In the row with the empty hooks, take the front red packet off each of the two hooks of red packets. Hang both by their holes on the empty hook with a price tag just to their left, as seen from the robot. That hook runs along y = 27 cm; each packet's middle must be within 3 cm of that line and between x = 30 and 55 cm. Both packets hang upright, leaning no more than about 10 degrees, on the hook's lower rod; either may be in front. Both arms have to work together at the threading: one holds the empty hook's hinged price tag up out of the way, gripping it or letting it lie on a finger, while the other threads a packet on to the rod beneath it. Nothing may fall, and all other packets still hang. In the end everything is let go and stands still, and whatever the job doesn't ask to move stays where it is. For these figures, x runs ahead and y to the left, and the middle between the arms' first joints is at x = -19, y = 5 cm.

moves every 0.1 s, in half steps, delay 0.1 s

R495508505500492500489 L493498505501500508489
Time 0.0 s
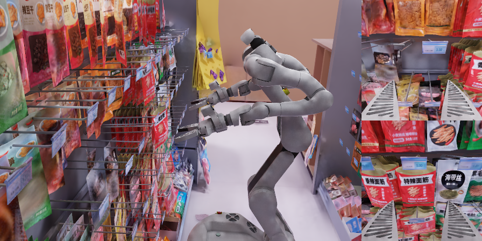C520 R509659763408538510511501599119e665607728 L492655635407535509510501599119e654605617

R487516512500486500489 L485496510502500514489
R478528519500476502484 L476496517503500526484
R471534524500468502490 L467492524504502534490
R465536528500466502484 L463492527502502536484
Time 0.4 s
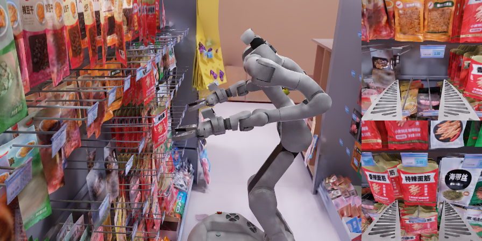C520 R506665768408537492492502600094e660618739 L486654639402516510510501599093e650613618

R463536527500466504489 L461488529503502538490
R465536526502466504484 L463488527504500538484
R463534529502464504490 L461486527504500538490
R463532531502464504485 L461486527504500538484
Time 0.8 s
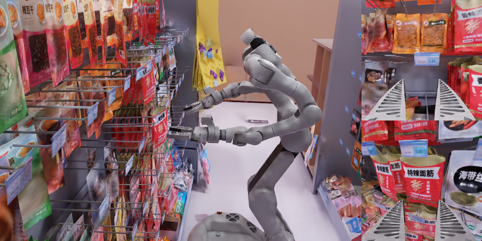C520 R501673772411536472470502595074e650630756 L480653644401494511511501599073e641625619

R462532535502466504490 L461486527504502538490
R462530535502466504484 L466486522504502532495e422568501
R462530537502466504490 L474488519503500524500
R460530533500466504488 L485492512501500512500
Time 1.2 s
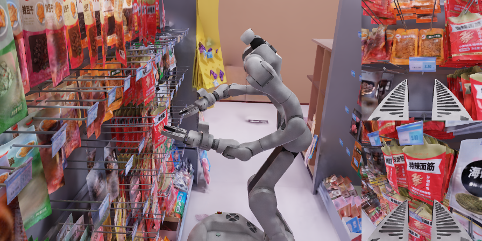C520 R495681778420536451448501585052e633638774 L474651648404473511511500599062e628638621

R458530533500466504494 L495494507
R451520530502472504500 L500496502
R449510526502482504500e408492559
R456508519502486502500e430486551
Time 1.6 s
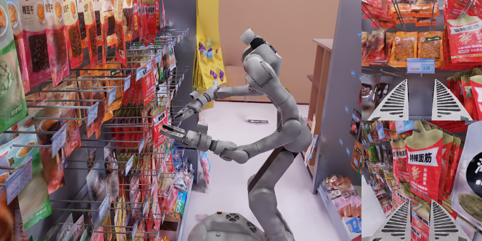C520 R486687782432535435431501572045e612640786 L474651648405471511511500599062e625640621

R468508522502488502500
R476500515502492502500
R477498509500494502500e467488524
R482504504e473484525
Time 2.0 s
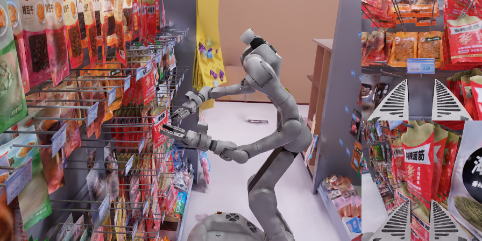C520 R483689783436534431427501568045e603639791 L474651648405471511511500599062e625640621

R484502514502496502500
R485500508
R486500504500496502500
R490504501e480486518
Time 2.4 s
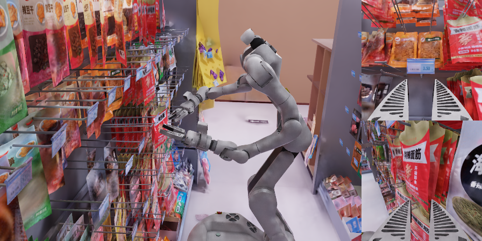C520 R480689785437534430426499567045e598637794 L474650648405471511511500599062e625640621

R488504501500496500500e482482520
R491500513
R493494509
hold
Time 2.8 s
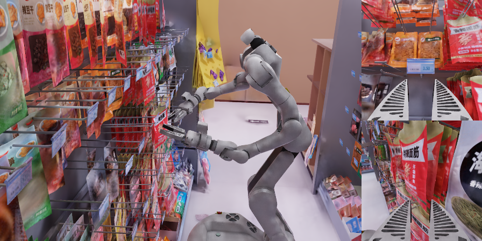C520 R478690786438534429425499566045e595636796 L474650648405471511511500599062e625640621

hold
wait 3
R495500491500498500500 L480496502
R488500481500496500500 L460492505
R480500468500492500500 L448488506
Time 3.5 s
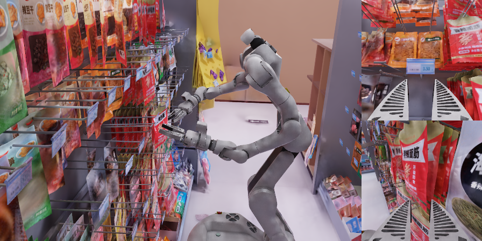C520 R478690784439534428423499564045e593636796 L471650649405471511511500599062e624641622

R477500458500490500500e472494505 L446484506
R477496456500486500500e467492508 L472478501
R477488462502484502500 L498474498
R475482461502484504500 L520484498
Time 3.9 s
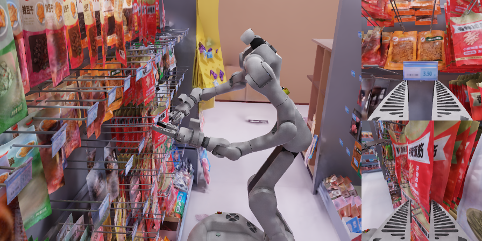C520 R475690775447535422417500556045e587636796 L465646649405471511511500599062e622643622

R480488454500482502500 L532482496
R482492454500484502495 L534474496
R481492458500490502495e476490505 L530470496
R488496467500494502500e489488511 L520478498
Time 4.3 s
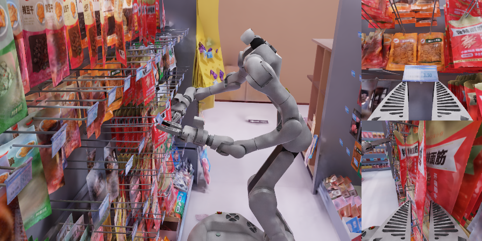C520 R472690764456534417412501547041e579636795 L471642649405471511511500599062e626639622

R488492483502496502483 L516488498
R488494483500496502482 L512486499
R492498481500496500493 L510488499
R494500483e493490509 L508494499
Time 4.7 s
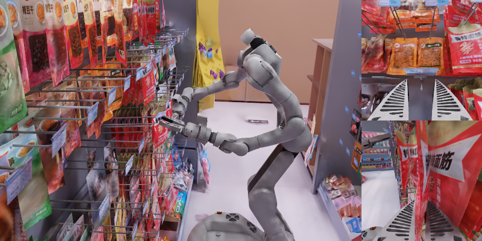C520 R470689761458535416410499545022e578634796 L473639648405470511511500599062e629637621

R497500490e498486514 L504498500
R495494505502500502477 L502500500
R494494503500500502477 L502496502e501496490
R496498497500500502492 L502494502e503496490
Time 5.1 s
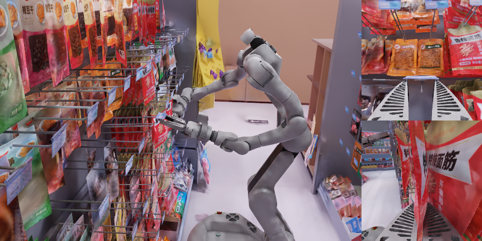C520 R470689760459535416410500544008e578633798 L474637648405470510511500599062e631636621

R498500496500500500493 L502494500
R500500496500500500493e499488512 L502496498
Re499488512
R495496505 L500504500
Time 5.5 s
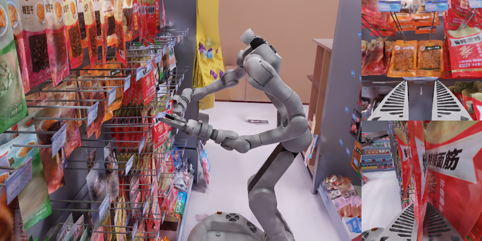C520 R470689760459535416410500544008e578632798 L475635648405470511511500599062e632635620

L498506500
L498506498
L498506498
L498506498
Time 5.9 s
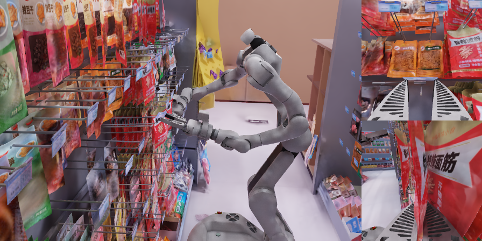C520 R470689760459535416410499543008e577632798 L475636648405470511511500599062e632635620

L498504498
hold
hold
hold
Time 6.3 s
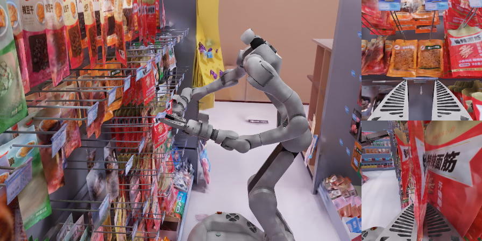C520 R470689760459535416410499544008e579631799 L475636648405471511511500599062e632635620

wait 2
R513498494495502495493
R527498489492504487493
R548498478489508477493
R561494475487512471493 L500498500
R569490470484512470493
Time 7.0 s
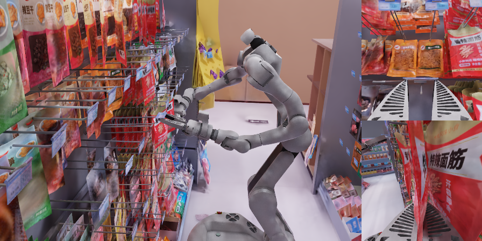C520 R477688756458534416414515549008e587627804 L475636648405471511511500599062e632635620

R568488466482510470493
R562484462480510470493
R558482461480512470493
R549484468487508477493
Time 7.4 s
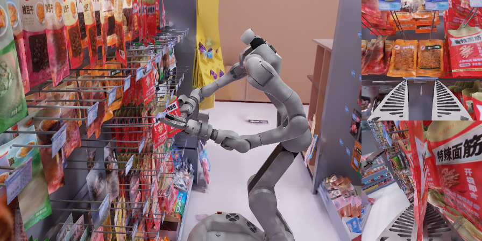C520 R487684750456531416425539553008e598618810 L475636648405471511511500599062e632635620

R544486477492504485493
R536490484495500493493
R529494490e526500495
R525498493e529512490
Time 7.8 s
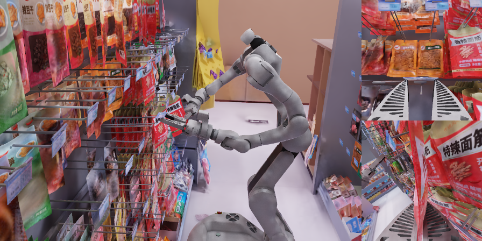C520 R493683748456532416429545554008e604612813 L475636648405471511511500599062e632635620

R535504488
R540520479500498502493
R538534479505498505493
R526538463507494511493e531544470
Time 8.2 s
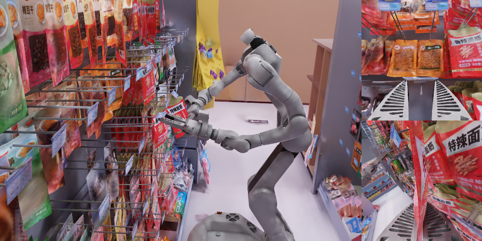C520 R499686745456531416428543554008e608615810 L475636648405471511511500599062e632635620

R517538444510492517493e528560462
R498520430508490519493
R491508425508486517493
R483496444506490515493
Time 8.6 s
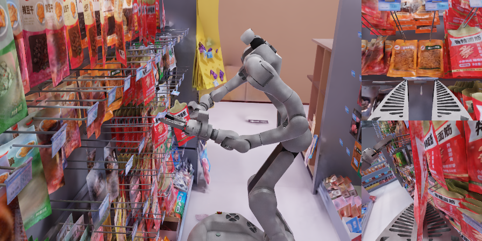C520 R501693733459534415419530551008e611622805 L475636648405471511511500599062e632635620

R483492444503492510493
R488498431503492506493
R485496427503494506493
R483494427501494506493e489536473
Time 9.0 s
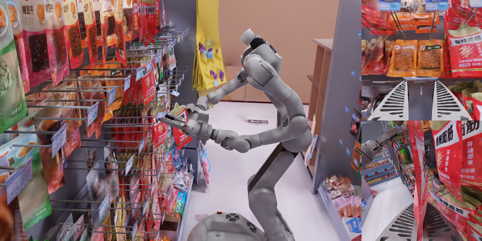C520 R498693721461534414416525548008e608627802 L475636648405471511511500599062e632635620

R485496425500494504493e486538469
R487494421500496502493
R485494423500494502493
R485494423500494502493
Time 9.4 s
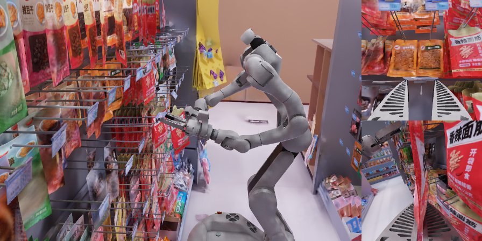C520 R496694705465534413413523544008e604634797 L475636648405471511511500599062e632635620

R481492426500496504493
R485492425500494504493
R485494425500494504493
R481494424
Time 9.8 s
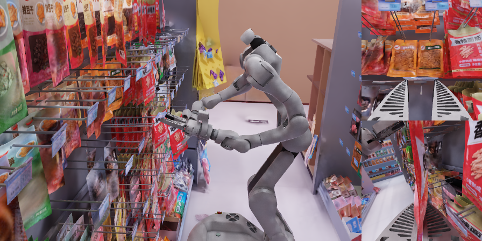C520 R494694692467534412412521542008e600639791 L475636648405471511511500599062e632635620

R483494423498496504493e474534455
R485492423500494504493
R485494423500494502493
R481492424
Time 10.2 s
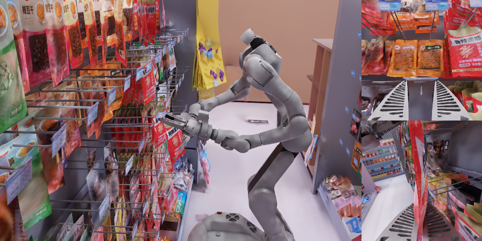C520 R491694677469534411410520539008e594645784 L475636648405471511511500599062e632635620

R479494426500496504493
R481496426500494504493
R473494429500496504493
R469492429500496504493
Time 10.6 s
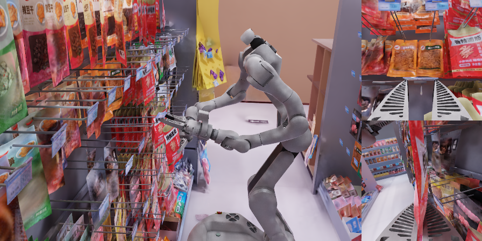C520 R488694662471534411409518536008e587649776 L475636648405471511511500599062e632635620

R470492431500496504493
R479494456e477510460
R476488469501498506493e480506468
R472486471503498506493
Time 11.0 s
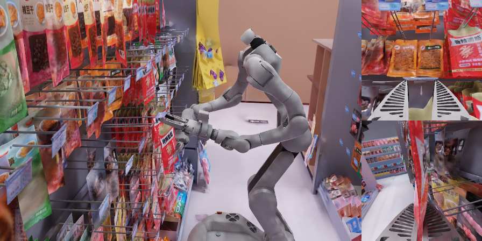C520 R483693652472534410407515535008e581651768 L475636648405471511511500599062e632635620

R472484471503498506493
R477488475
R480492480500500504493
R482492488502500504493
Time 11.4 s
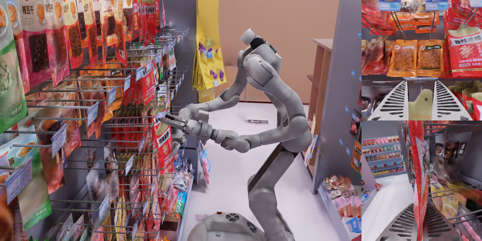C520 R478691648472534410407512534008e577651764 L475636648405471511511500599062e632635620

R487490491502500504493
R489492493
R491492493500498504493
R491494495
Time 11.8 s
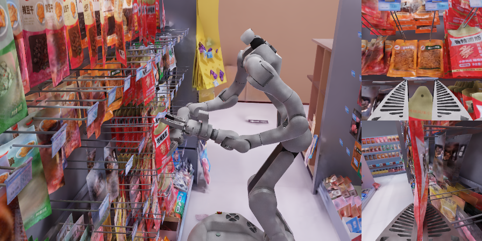C520 R476689647471535411407510534008e575651763 L475636648405471511511500599062e632635620

R491494495
R493492493500500504493
R497494494
R502496496
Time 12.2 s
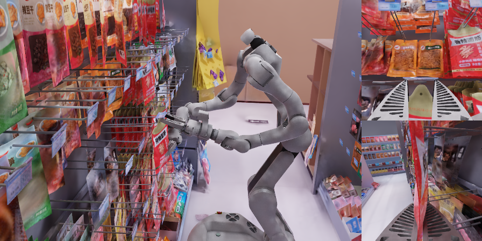C520 R474689646470534411406508534008e574651763 L475636648405471511511500599062e632635620

R502498496
hold
hold
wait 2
R498496498
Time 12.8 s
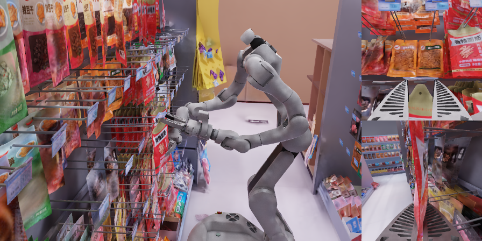C520 R474688646470534411406508534008e573651762 L475636648405471511511500599062e632635620

R496494497
R492494497 L500498500
R488494497
R484498502
R484500502
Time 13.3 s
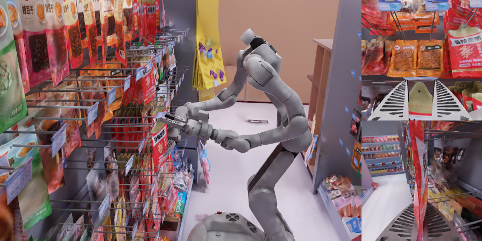C520 R472687645470534411406507534008e572650762 L475636648405471511511500599062e632635620

R480500502
R480498502
R488496501
R490498499
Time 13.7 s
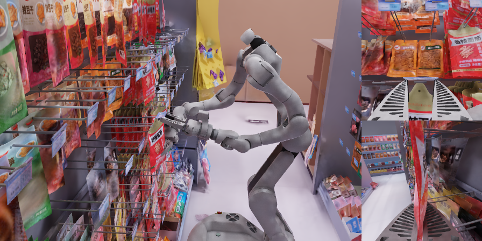C520 R469688646470534411406507534008e569650760 L475636648405471511511500599062e632635620

R488500499
R488500499
R490500499
R490500499
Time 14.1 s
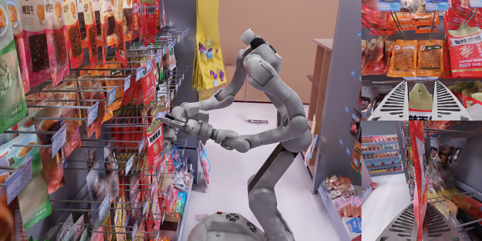C520 R466688646470534411406507534008e568650760 L475636648405471511511500599062e632635620

R490500499
R494500499
hold
hold
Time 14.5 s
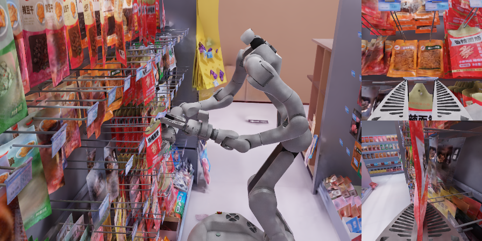C520 R465688646470534411406508534008e567649759 L475636648405471511511500599062e632635620

hold
hold
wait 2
R488500501500502500493
R476502503500506502493
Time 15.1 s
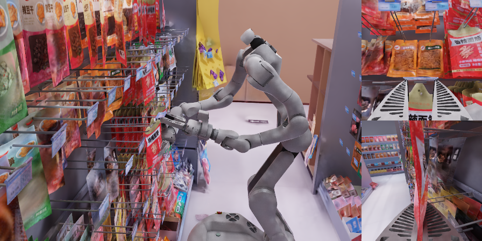C520 R464689646470534411407508535008e566649758 L475636648405471511511500599062e632635620

R452504506502514504493
R432508508502522504493
R429506511502528502493
R435504512500528502493
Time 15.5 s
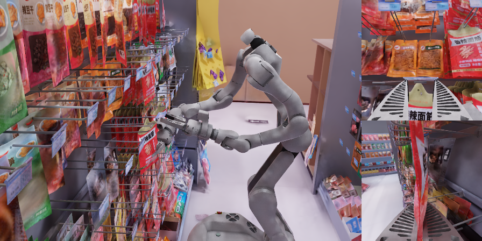C520 R453690647458535416412505547008e566650755 L475636648405471511511500599062e632635620

R453504508500520502493
R461506509500518502493
R465504510500516502493
R473504507500512500493
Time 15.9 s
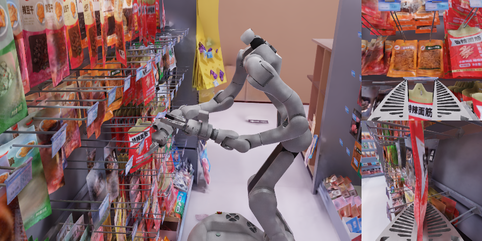C520 R446690647447534422418504557008e567650751 L475636648405471511511500599062e632635620

R475502509502510500493
R477502509502510500493
R481502508500508500493
R485502508500506500493
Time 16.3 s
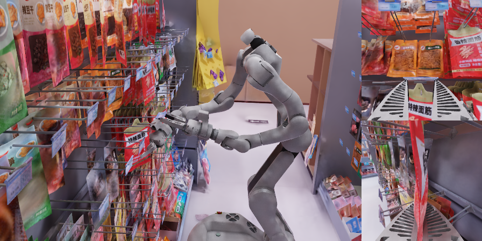C520 R442691648443534425421503562008e567650748 L475636648405471511511500599062e632635620

R485504510500508500493
R483502510500508502493
R485504510502506500493
R489502507
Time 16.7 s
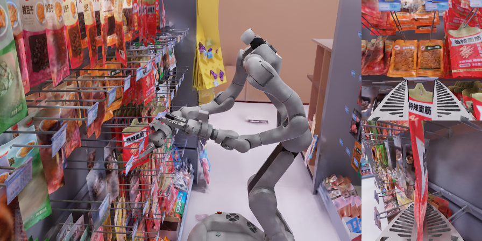C520 R440691648441534427423503564008e567650747 L475636648405471511511500599062e632635620

R491502507500504500529
R491500507500502502529
R493500509500502502521
R495502509
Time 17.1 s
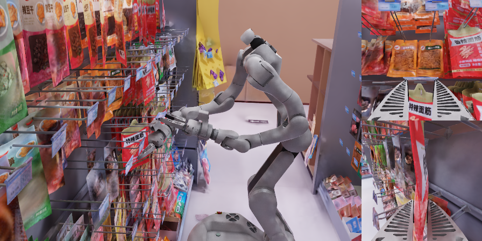C520 R440691648440534428424503565034e567650746 L475636648405471511511500599062e632635620

R495502509
R497502506
R498502504
hold
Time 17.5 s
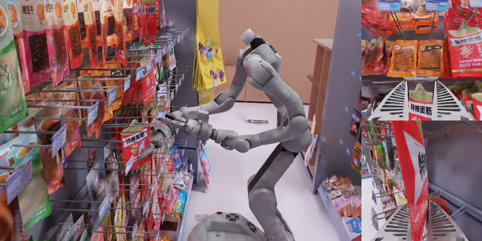C520 R439691649440534428424503565035e567650746 L475636648405471511511500599062e632635620

hold
hold
hold
hold
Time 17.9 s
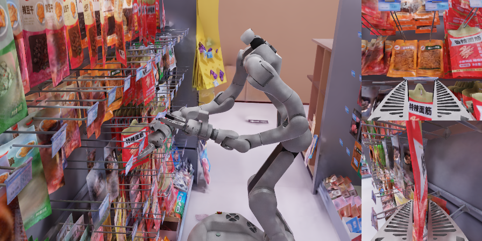C520 R439691649439534428424502565035e567650746 L475636648405471511511500599062e632635620

hold
hold
hold
hold
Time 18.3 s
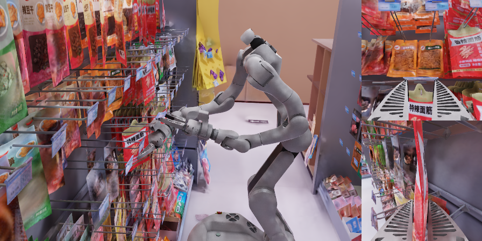C520 R439691649439534428424502565035e567650746 L475636648405471511511500599062e632635620

hold
hold
hold
R510500513502502500506
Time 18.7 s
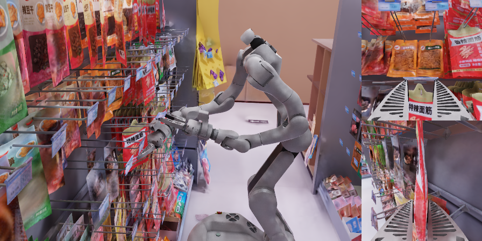C520 R439691649439534428424502565035e569651747 L475636648405471511511500599062e632635620

R519500524502506502506
R535504540502512504507
R548506551502516502505
R540508535502510500500
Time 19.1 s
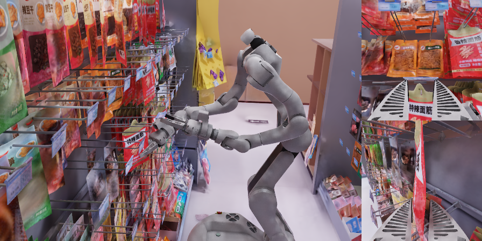C520 R444690657433534434430499571043e576653750 L475636648405471511511500599062e632635620

R542508535502512500500
R544504549500518500500
R547508541500516498500
R549508538500510498500
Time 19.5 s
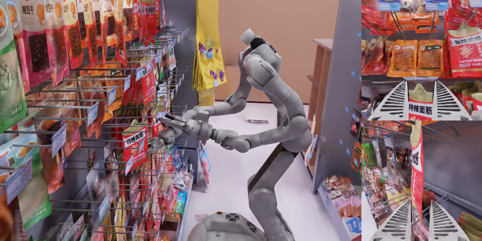C520 R451691665426534442438499578043e589654754 L475636648405471511511500599062e632635620

R554504544500508500500
R553506542500508500500
R560504531498504500500e571492520
R568500528496498502500
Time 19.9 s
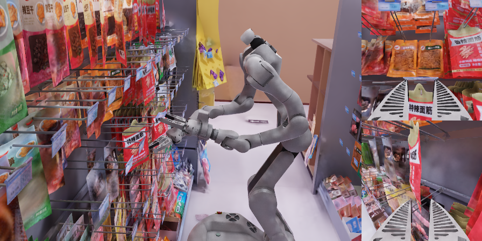C520 R461690674423533446442498582043e602653759 L475636648405471511511500599062e632635620

R569500522494496503500
R568500526497496504500
R568498530497494504500
R562498527496494502500
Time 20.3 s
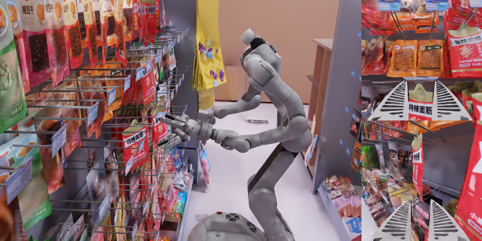C520 R473689680423529443440498580043e613650766 L475636648405471511511500599062e632635620

R545494539496494500500
R534486552496492502500
R528486553496492502500
R528488553496490502500
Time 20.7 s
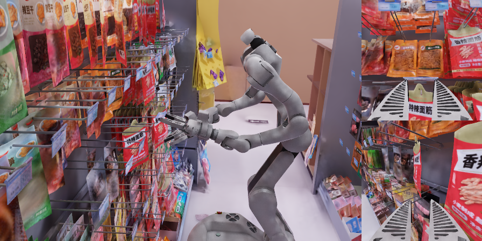C520 R480686692425526439436499577043e620644776 L475636648405471511511500599062e632635620

R525486559496490502500
R523490560498492502500e520474532
R524498550498494500500e520480520
R523504542
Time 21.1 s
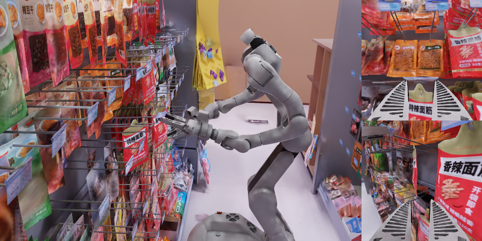C520 R483684702428524435433499574043e623639783 L475636648405471511511500599062e632635620

R522504552498496500500
R523504562
R523506556
R525506555500496498500
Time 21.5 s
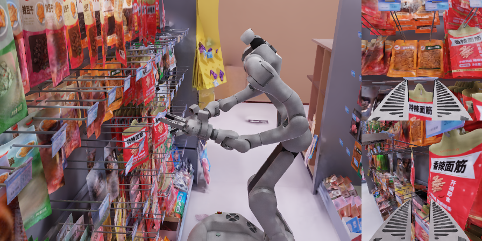C520 R486684714428523434432499573043e626635787 L475636648405471511511500599062e632635620

R526502563
R521504558500496500500
R519506556500494500500
R514502563498494500500
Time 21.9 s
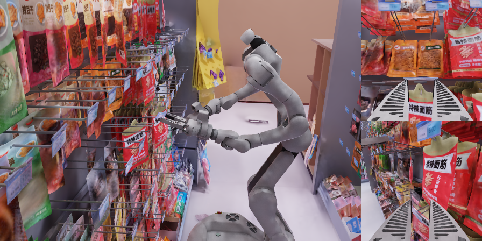C520 R490684726430523432430499571043e627631791 L475636648405471511511500599062e632635620

R508502549500494500500
R490504531500492498500
R472500519500490500500e458520503
R466498516500490500500e452524500
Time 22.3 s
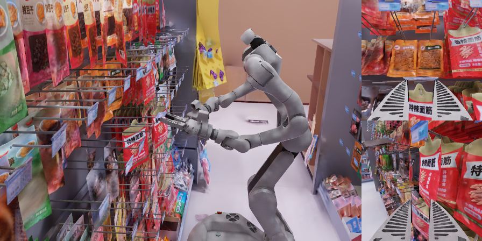C520 R489684734435523428426499567043e623631794 L475636648405471511511500599062e632635620

R471498511498490500500
R479498507498494500500
R480496504498496502500
R486498500498494500500
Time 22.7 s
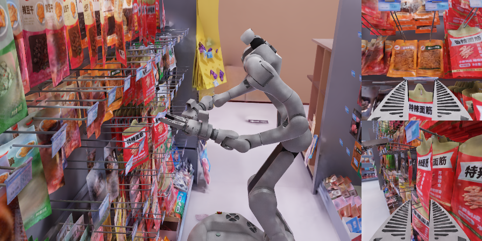C520 R484684736438523425423499563043e616634794 L475636648405471511511500599062e632635620

R486496502
R488496501
R492500499500496500500
R492502499498494500500
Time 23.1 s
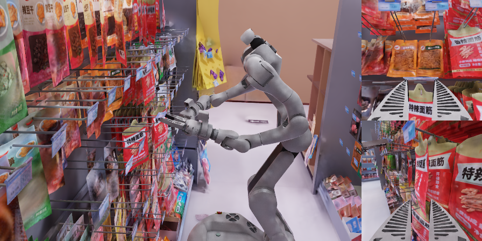C520 R482684737440523424421498562043e613635794 L475636648405471511511500599062e632635620

R490500501
R492496499
R499498494
R501500494
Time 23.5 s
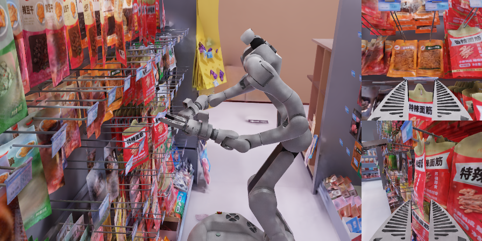C520 R480684738441523423420499560043e610636793 L475636648405471511511500599062e632635620

R501500494
hold
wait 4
R495500493500498498500
R490500483500496498500
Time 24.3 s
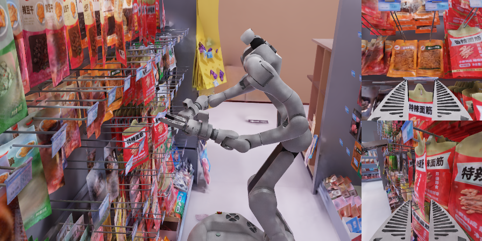C520 R480684736442522422420499560043e609637793 L475636648405471511511500599062e632635620

R478500470502494500500
R471502461502492502500
R467496460500488502500
R465492460500486500500
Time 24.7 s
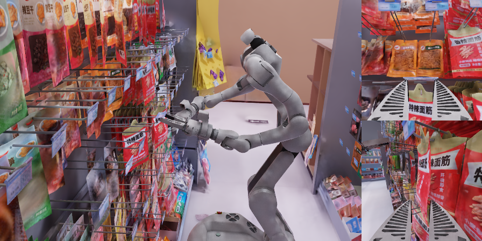C520 R477685729447523418416500554043e602639791 L475636648405471511511500599062e632635620

R463490462502484502500
R467490462502484502500
R475490479500492502500
R478494481500494502500
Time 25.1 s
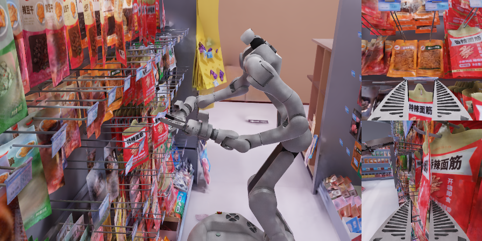C520 R471683721455522414411499546043e592642789 L475636648405471511511500599062e632635620

R483502476500492500500
R481498476500494500500
R484498484
R490500487502496500480
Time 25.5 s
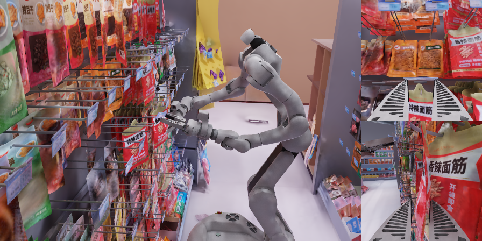C520 R469683717459522412409499542043e586643786 L475636648405471511511500599062e632635620

R491502489502496500480
R491500491500498500492
R493502491
R495504491502498500500
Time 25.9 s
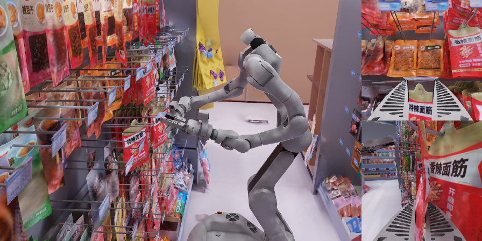C520 R467683715460522411409499541023e583643785 L475636648405471511511500599062e632635620

R493504491
R493502495500498500500
R498502496500498498477
R498502496502498500477
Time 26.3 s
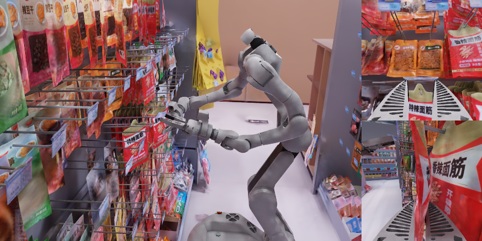C520 R466683713462522410408499539009e582644784 L475636648405471511511500599062e632635620

R498502498502500500491
R500500500500500500492
R500500500500500500493
R500502500500500500493
hold
Re499494508
Re499494508
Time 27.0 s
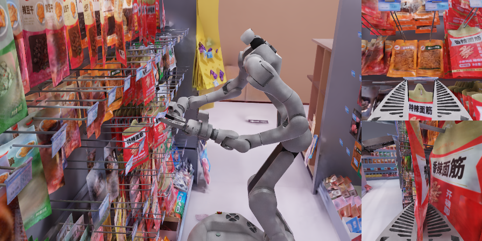C520 R466683713462522410408500539008e581644784 L475636648405471511511500599062e632635620

hold
hold
hold
R510498497497502494493
R519498492494504487493
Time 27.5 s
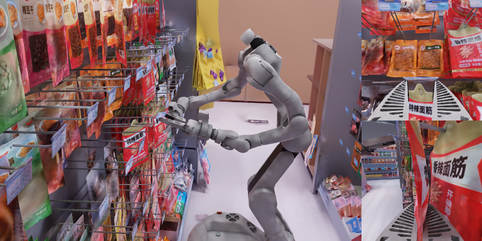C520 R467683713462523410408500539008e582643786 L475636648405471511511500599062e632635620

R539498485489504475493
R550496480486506469493
R554494479486508467493
R558494477486508467493
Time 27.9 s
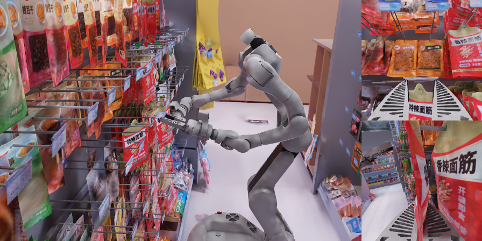C520 R474681709462522410412521542008e589642788 L475636648405471511511500599062e632635620

R557492475486506467493
R555488475484506468493
R546488480489504475493
R539494485492502483493
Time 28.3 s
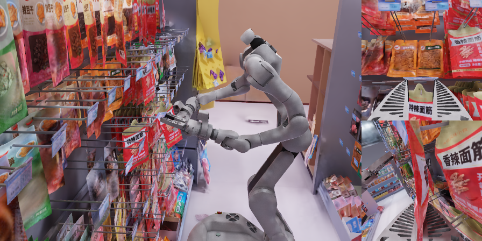C520 R484678705462520410420543543008e597640791 L475636648405471511511500599062e632635620

R529494490497502492493
R526496495
R528500495
R530508496
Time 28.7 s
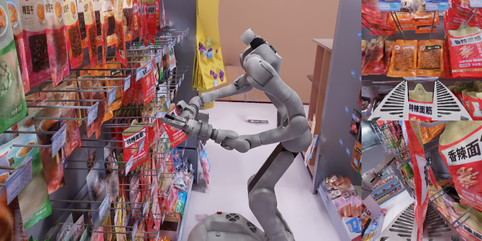C520 R489678703462521410422546543008e602638792 L475636648405471511511500599062e632635620

R529520490500500502493
R532534482503500506493
R523538459505498511493
R511536440508496517493
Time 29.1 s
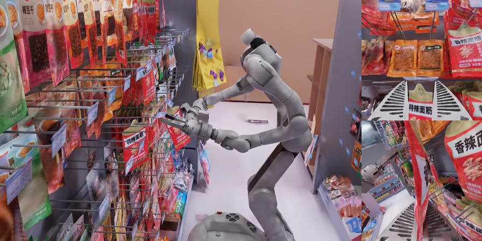C520 R494684700462522410420540544008e605640790 L475636648405471511511500599062e632635620

R492518430506494519493e487532457
R478502430506492517493e475532457
R477496438504494516493
R477496438503494512493
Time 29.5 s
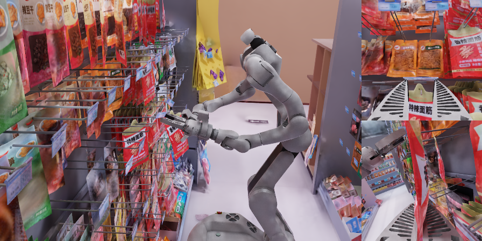C520 R492688687464523410413527542008e603645783 L475636648405471511511500599062e632635620

R476498432503492510493
R474494435501492510493
R474494435501492508493
R473494429501490506493
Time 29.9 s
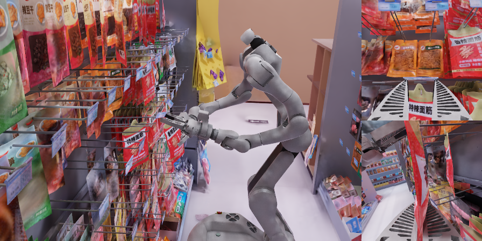C520 R489688674468523408410521537008e595649776 L475636648405471511511500599062e632635620

R474494431501490506493
R476492430501492506493
R477492428501494506493
R478492430501496506493
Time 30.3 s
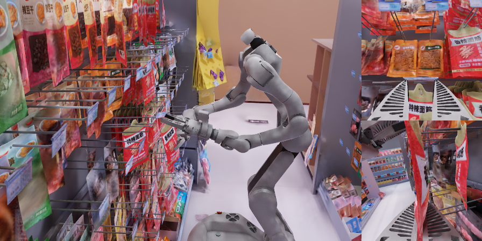C520 R484688660472523407407517532008e587651769 L475636648405471511511500599062e632635620

R485492457
R482488468500498504493
R478490470
R476486469500500504493
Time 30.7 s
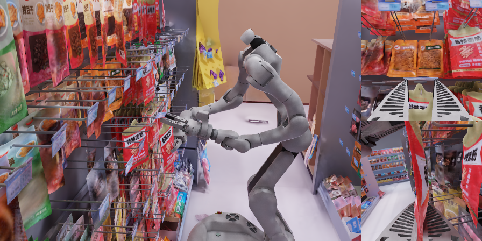C520 R480687652473523406406514531008e581652764 L475636648405471511511500599062e632635620

R481488474501500506493
R487490479
R480484482501498506493
R472480483503498508493
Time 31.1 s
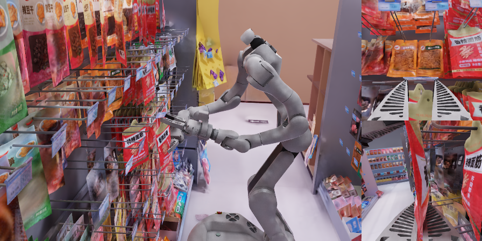C520 R476685649472523407405510531008e578652761 L475636648405471511511500599062e632635620

R480484488
R495494493e499502490
R503502496e507502491
hold
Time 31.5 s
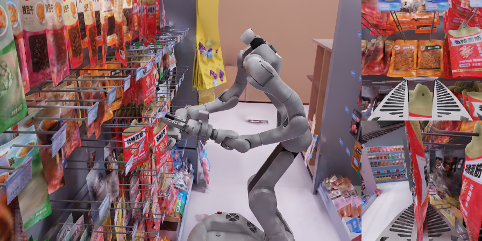C520 R473683647472523407405507530008e575652760 L475636648405471511511500599062e632635620

hold
hold
hold
hold
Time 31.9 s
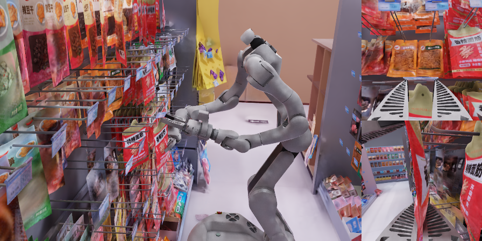C520 R474683647472523407405507530008e575652759 L475636648405471511511500599062e632635620

hold
hold
hold
hold
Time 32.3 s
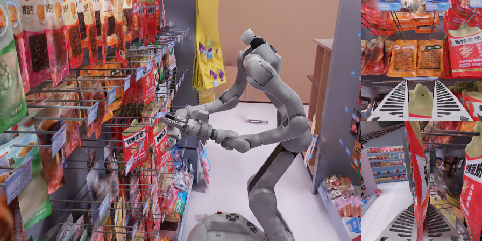C520 R474683647472523407405508530008e575652759 L475636648405471511511500599062e632635620

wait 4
R498496498
R493494495
R489490493 L500498500
R485488492
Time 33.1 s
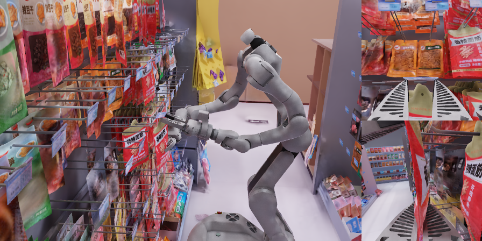C520 R473682646472523407405508530008e575652759 L475635648405471511511500599062e632635620

R481492494
R482496498
R480498500
R478498499
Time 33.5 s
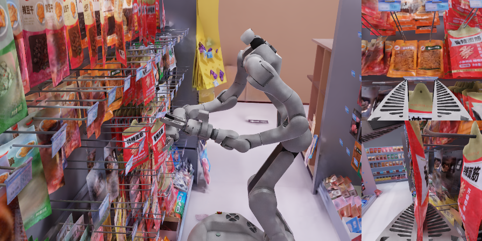C520 R470682646472523407405508530008e572651758 L475635648405471511511500599062e632635620

R484496498
R486498498
R488500497
R488500497
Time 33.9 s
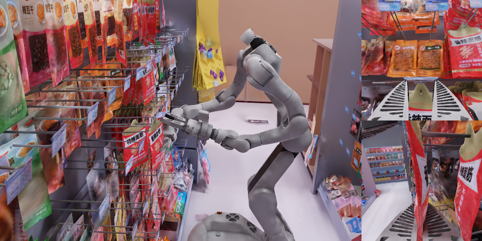C520 R467682647472523407405508530008e570651757 L475635648405471511511500599062e632635620

R490500497
R494500497
R494500497
R491500495
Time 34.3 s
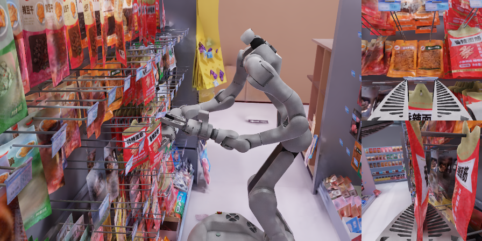C520 R465682647472523407405508531008e568650756 L475635648405471511511500599062e632635620

R493500495
R497500494
R501500494
R503500494
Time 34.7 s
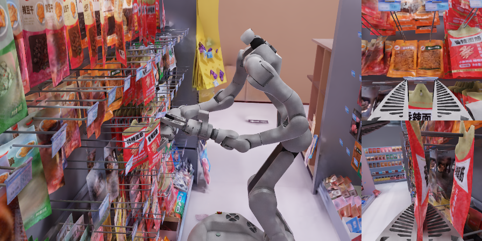C520 R464682647472523407405508531008e567650755 L475635648405471511511500599062e632635620

R503500494
R503500494
hold
hold
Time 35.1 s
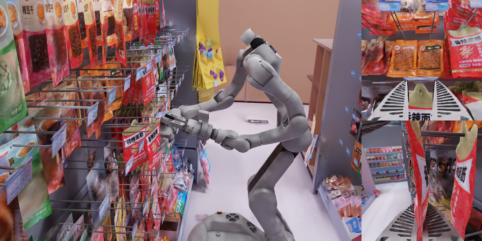C520 R464682646472523407405508530008e567650755 L475635648405471511511500599062e632635620

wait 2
R492502501
R482504502
R470504504500502504493
R462502504
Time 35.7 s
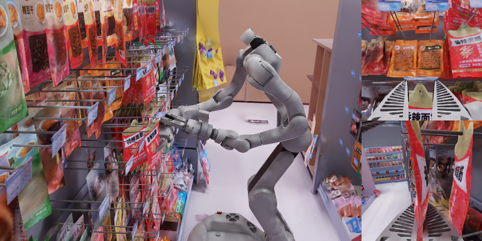C520 R461683647472523407405507531008e565649754 L475635648405471511511500599062e632635620

R474502501
R478500501502502502493
R478500503502504504493
R480500504
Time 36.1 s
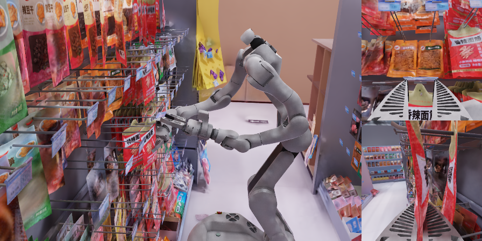C520 R456683647470523407405505532008e562648752 L475635648405471511511500599062e632635620

R482502504500506502493
R480504504500508502493
R484504504500506502493
R486504504500506500493
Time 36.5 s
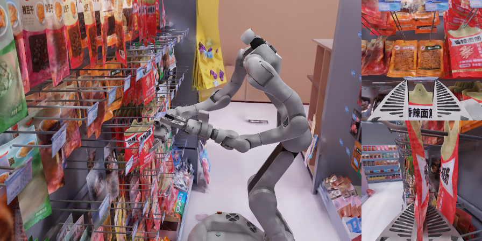C520 R453684647467523409406504535008e562648752 L475635648405471511511500599062e632635620

R488502503500506500493
R489504505500506500493
R487504506500508500493
R485502506500508502493
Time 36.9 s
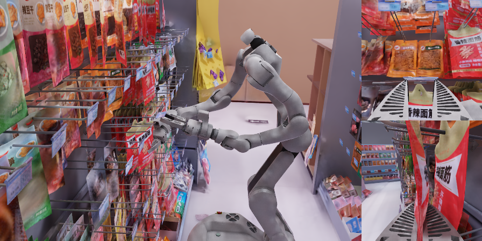C520 R451684647463523410408503538008e562648751 L475635648405471511511500599062e632635620

R491500505500504500529
R495498505500502500529
R495500505500502500521
R495500507
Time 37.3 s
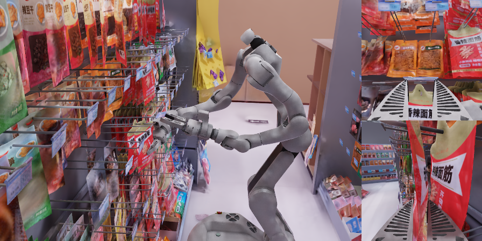C520 R451684647462523410408503539034e563649751 L475635648405471511511500599062e632635620

R495500507
R495502507
R497504504
R498502504
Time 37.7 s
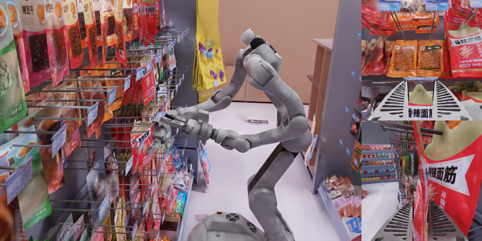C520 R450684648462522410408503540035e563649751 L475635648405471511511500599062e632635620

hold
hold
hold
hold
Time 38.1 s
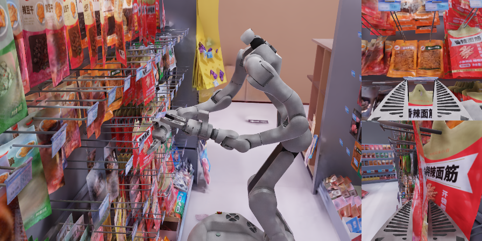C520 R450684648461523411408503540035e563649751 L475635648405471511511500599062e632635620

hold
hold
hold
R506500515500504502506 L498500500
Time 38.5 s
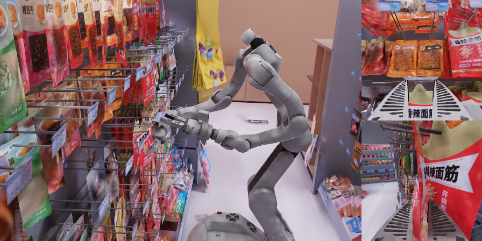C520 R450684648461523411408503540035e564649752 L475635648405471511511500599062e632635620

R511500529502506504506 L494502501
R524506550502510504507 L492512501
R530506563502516504505 L492522501
R530510549502512500500 L496516500
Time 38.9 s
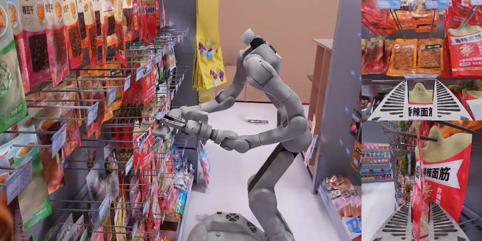C520 R452683657453522414412499548043e572651757 L474638649405472511511500599062e631636620

R534510546502512498500 L494516501
R529504559500518500500 L494520499
R532506553500516498500 L494518499
R542510549500512496500 L492516499
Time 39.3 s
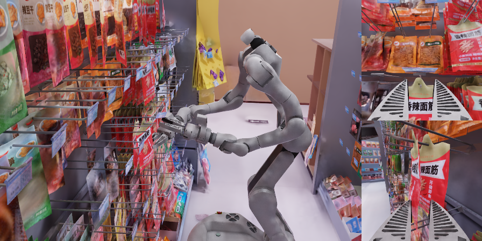C520 R457684668444523420418498557043e585652763 L473642649405472511512500599062e628638620

R545504555500512498500 L490518497
R547508553500510498500 L492518497
R556508544498508498500e577492517 L500518496
R563504539498508500500e584488514 L505520495
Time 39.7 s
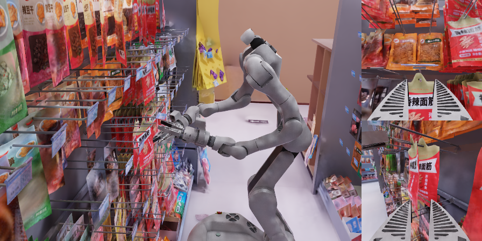C520 R466684680437523425423499564043e601651769 L472647649405471511512500599062e626640620

R571506534500508498500 L507522495
R569506534500508498500 L529514492
R562504533500508498500 L545508491
R555504526498506498500 L549508490
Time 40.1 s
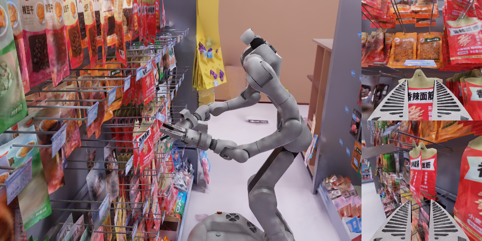C520 R477684687433523429427498568043e613648772 L476650649405471511512500599062e627639620

R547502519498504498500 L539508491
R527502511 L523504493
R519500506500502500500 L521504493
R515498508 L523502493
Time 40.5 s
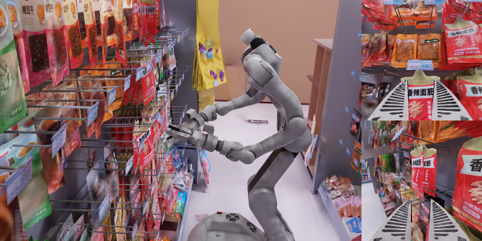C520 R483684690432523431429499570043e621645774 L482651648405471511512500599062e630636620

R517498506498502500500 L523504493
R513498507 L519502494
R511498505 L515502494
R508498503 L513500494
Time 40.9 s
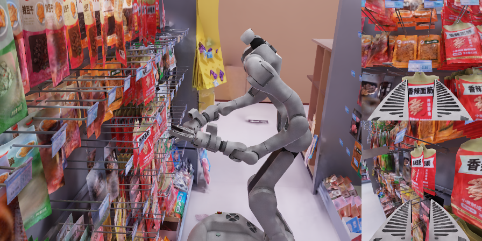C520 R485685692431523432429499571043e624643775 L486651648405471511512500599062e632635619

R508496503500502500500 L513500494
R506496503 L513500494
R508500503 L511500495
R506500503 L509500495
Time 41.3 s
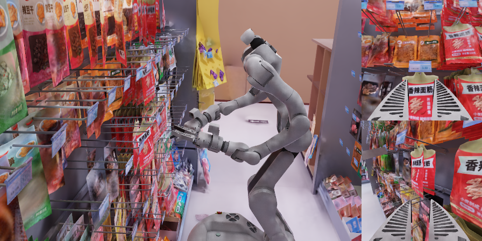C520 R487685693430523432430499572043e625642775 L488652647405471511512500599062e633634619

R504498500 L505500495
L502500496
L502500496
L502498496
L500498496
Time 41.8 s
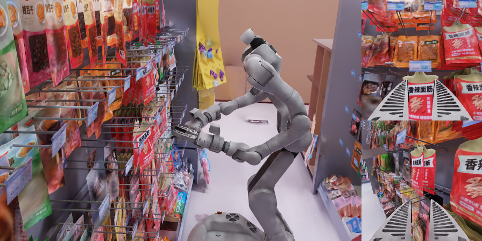C520 R487684693430523432430499572043e626642775 L489652647405471511512500599062e633633619

hold
hold
hold
hold
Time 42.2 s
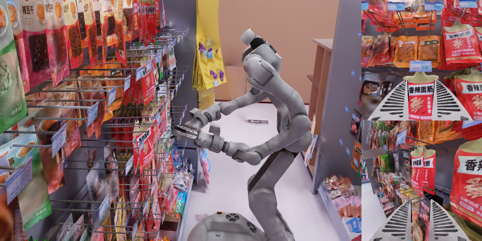C520 R487684693430523432430499572043e626642775 L489652647405471511511500599062e633633619

hold
hold
hold
hold
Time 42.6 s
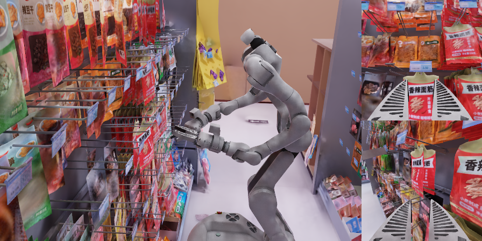C520 R487684693430523432430499572043e626642775 L489652647405471511511500599062e633633619

hold
hold
hold
hold
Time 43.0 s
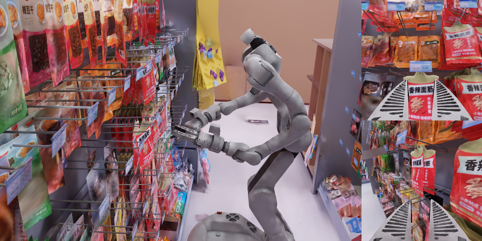C520 R487684693430523432430499572043e626642775 L489652647405471511511500599062e633633619

done
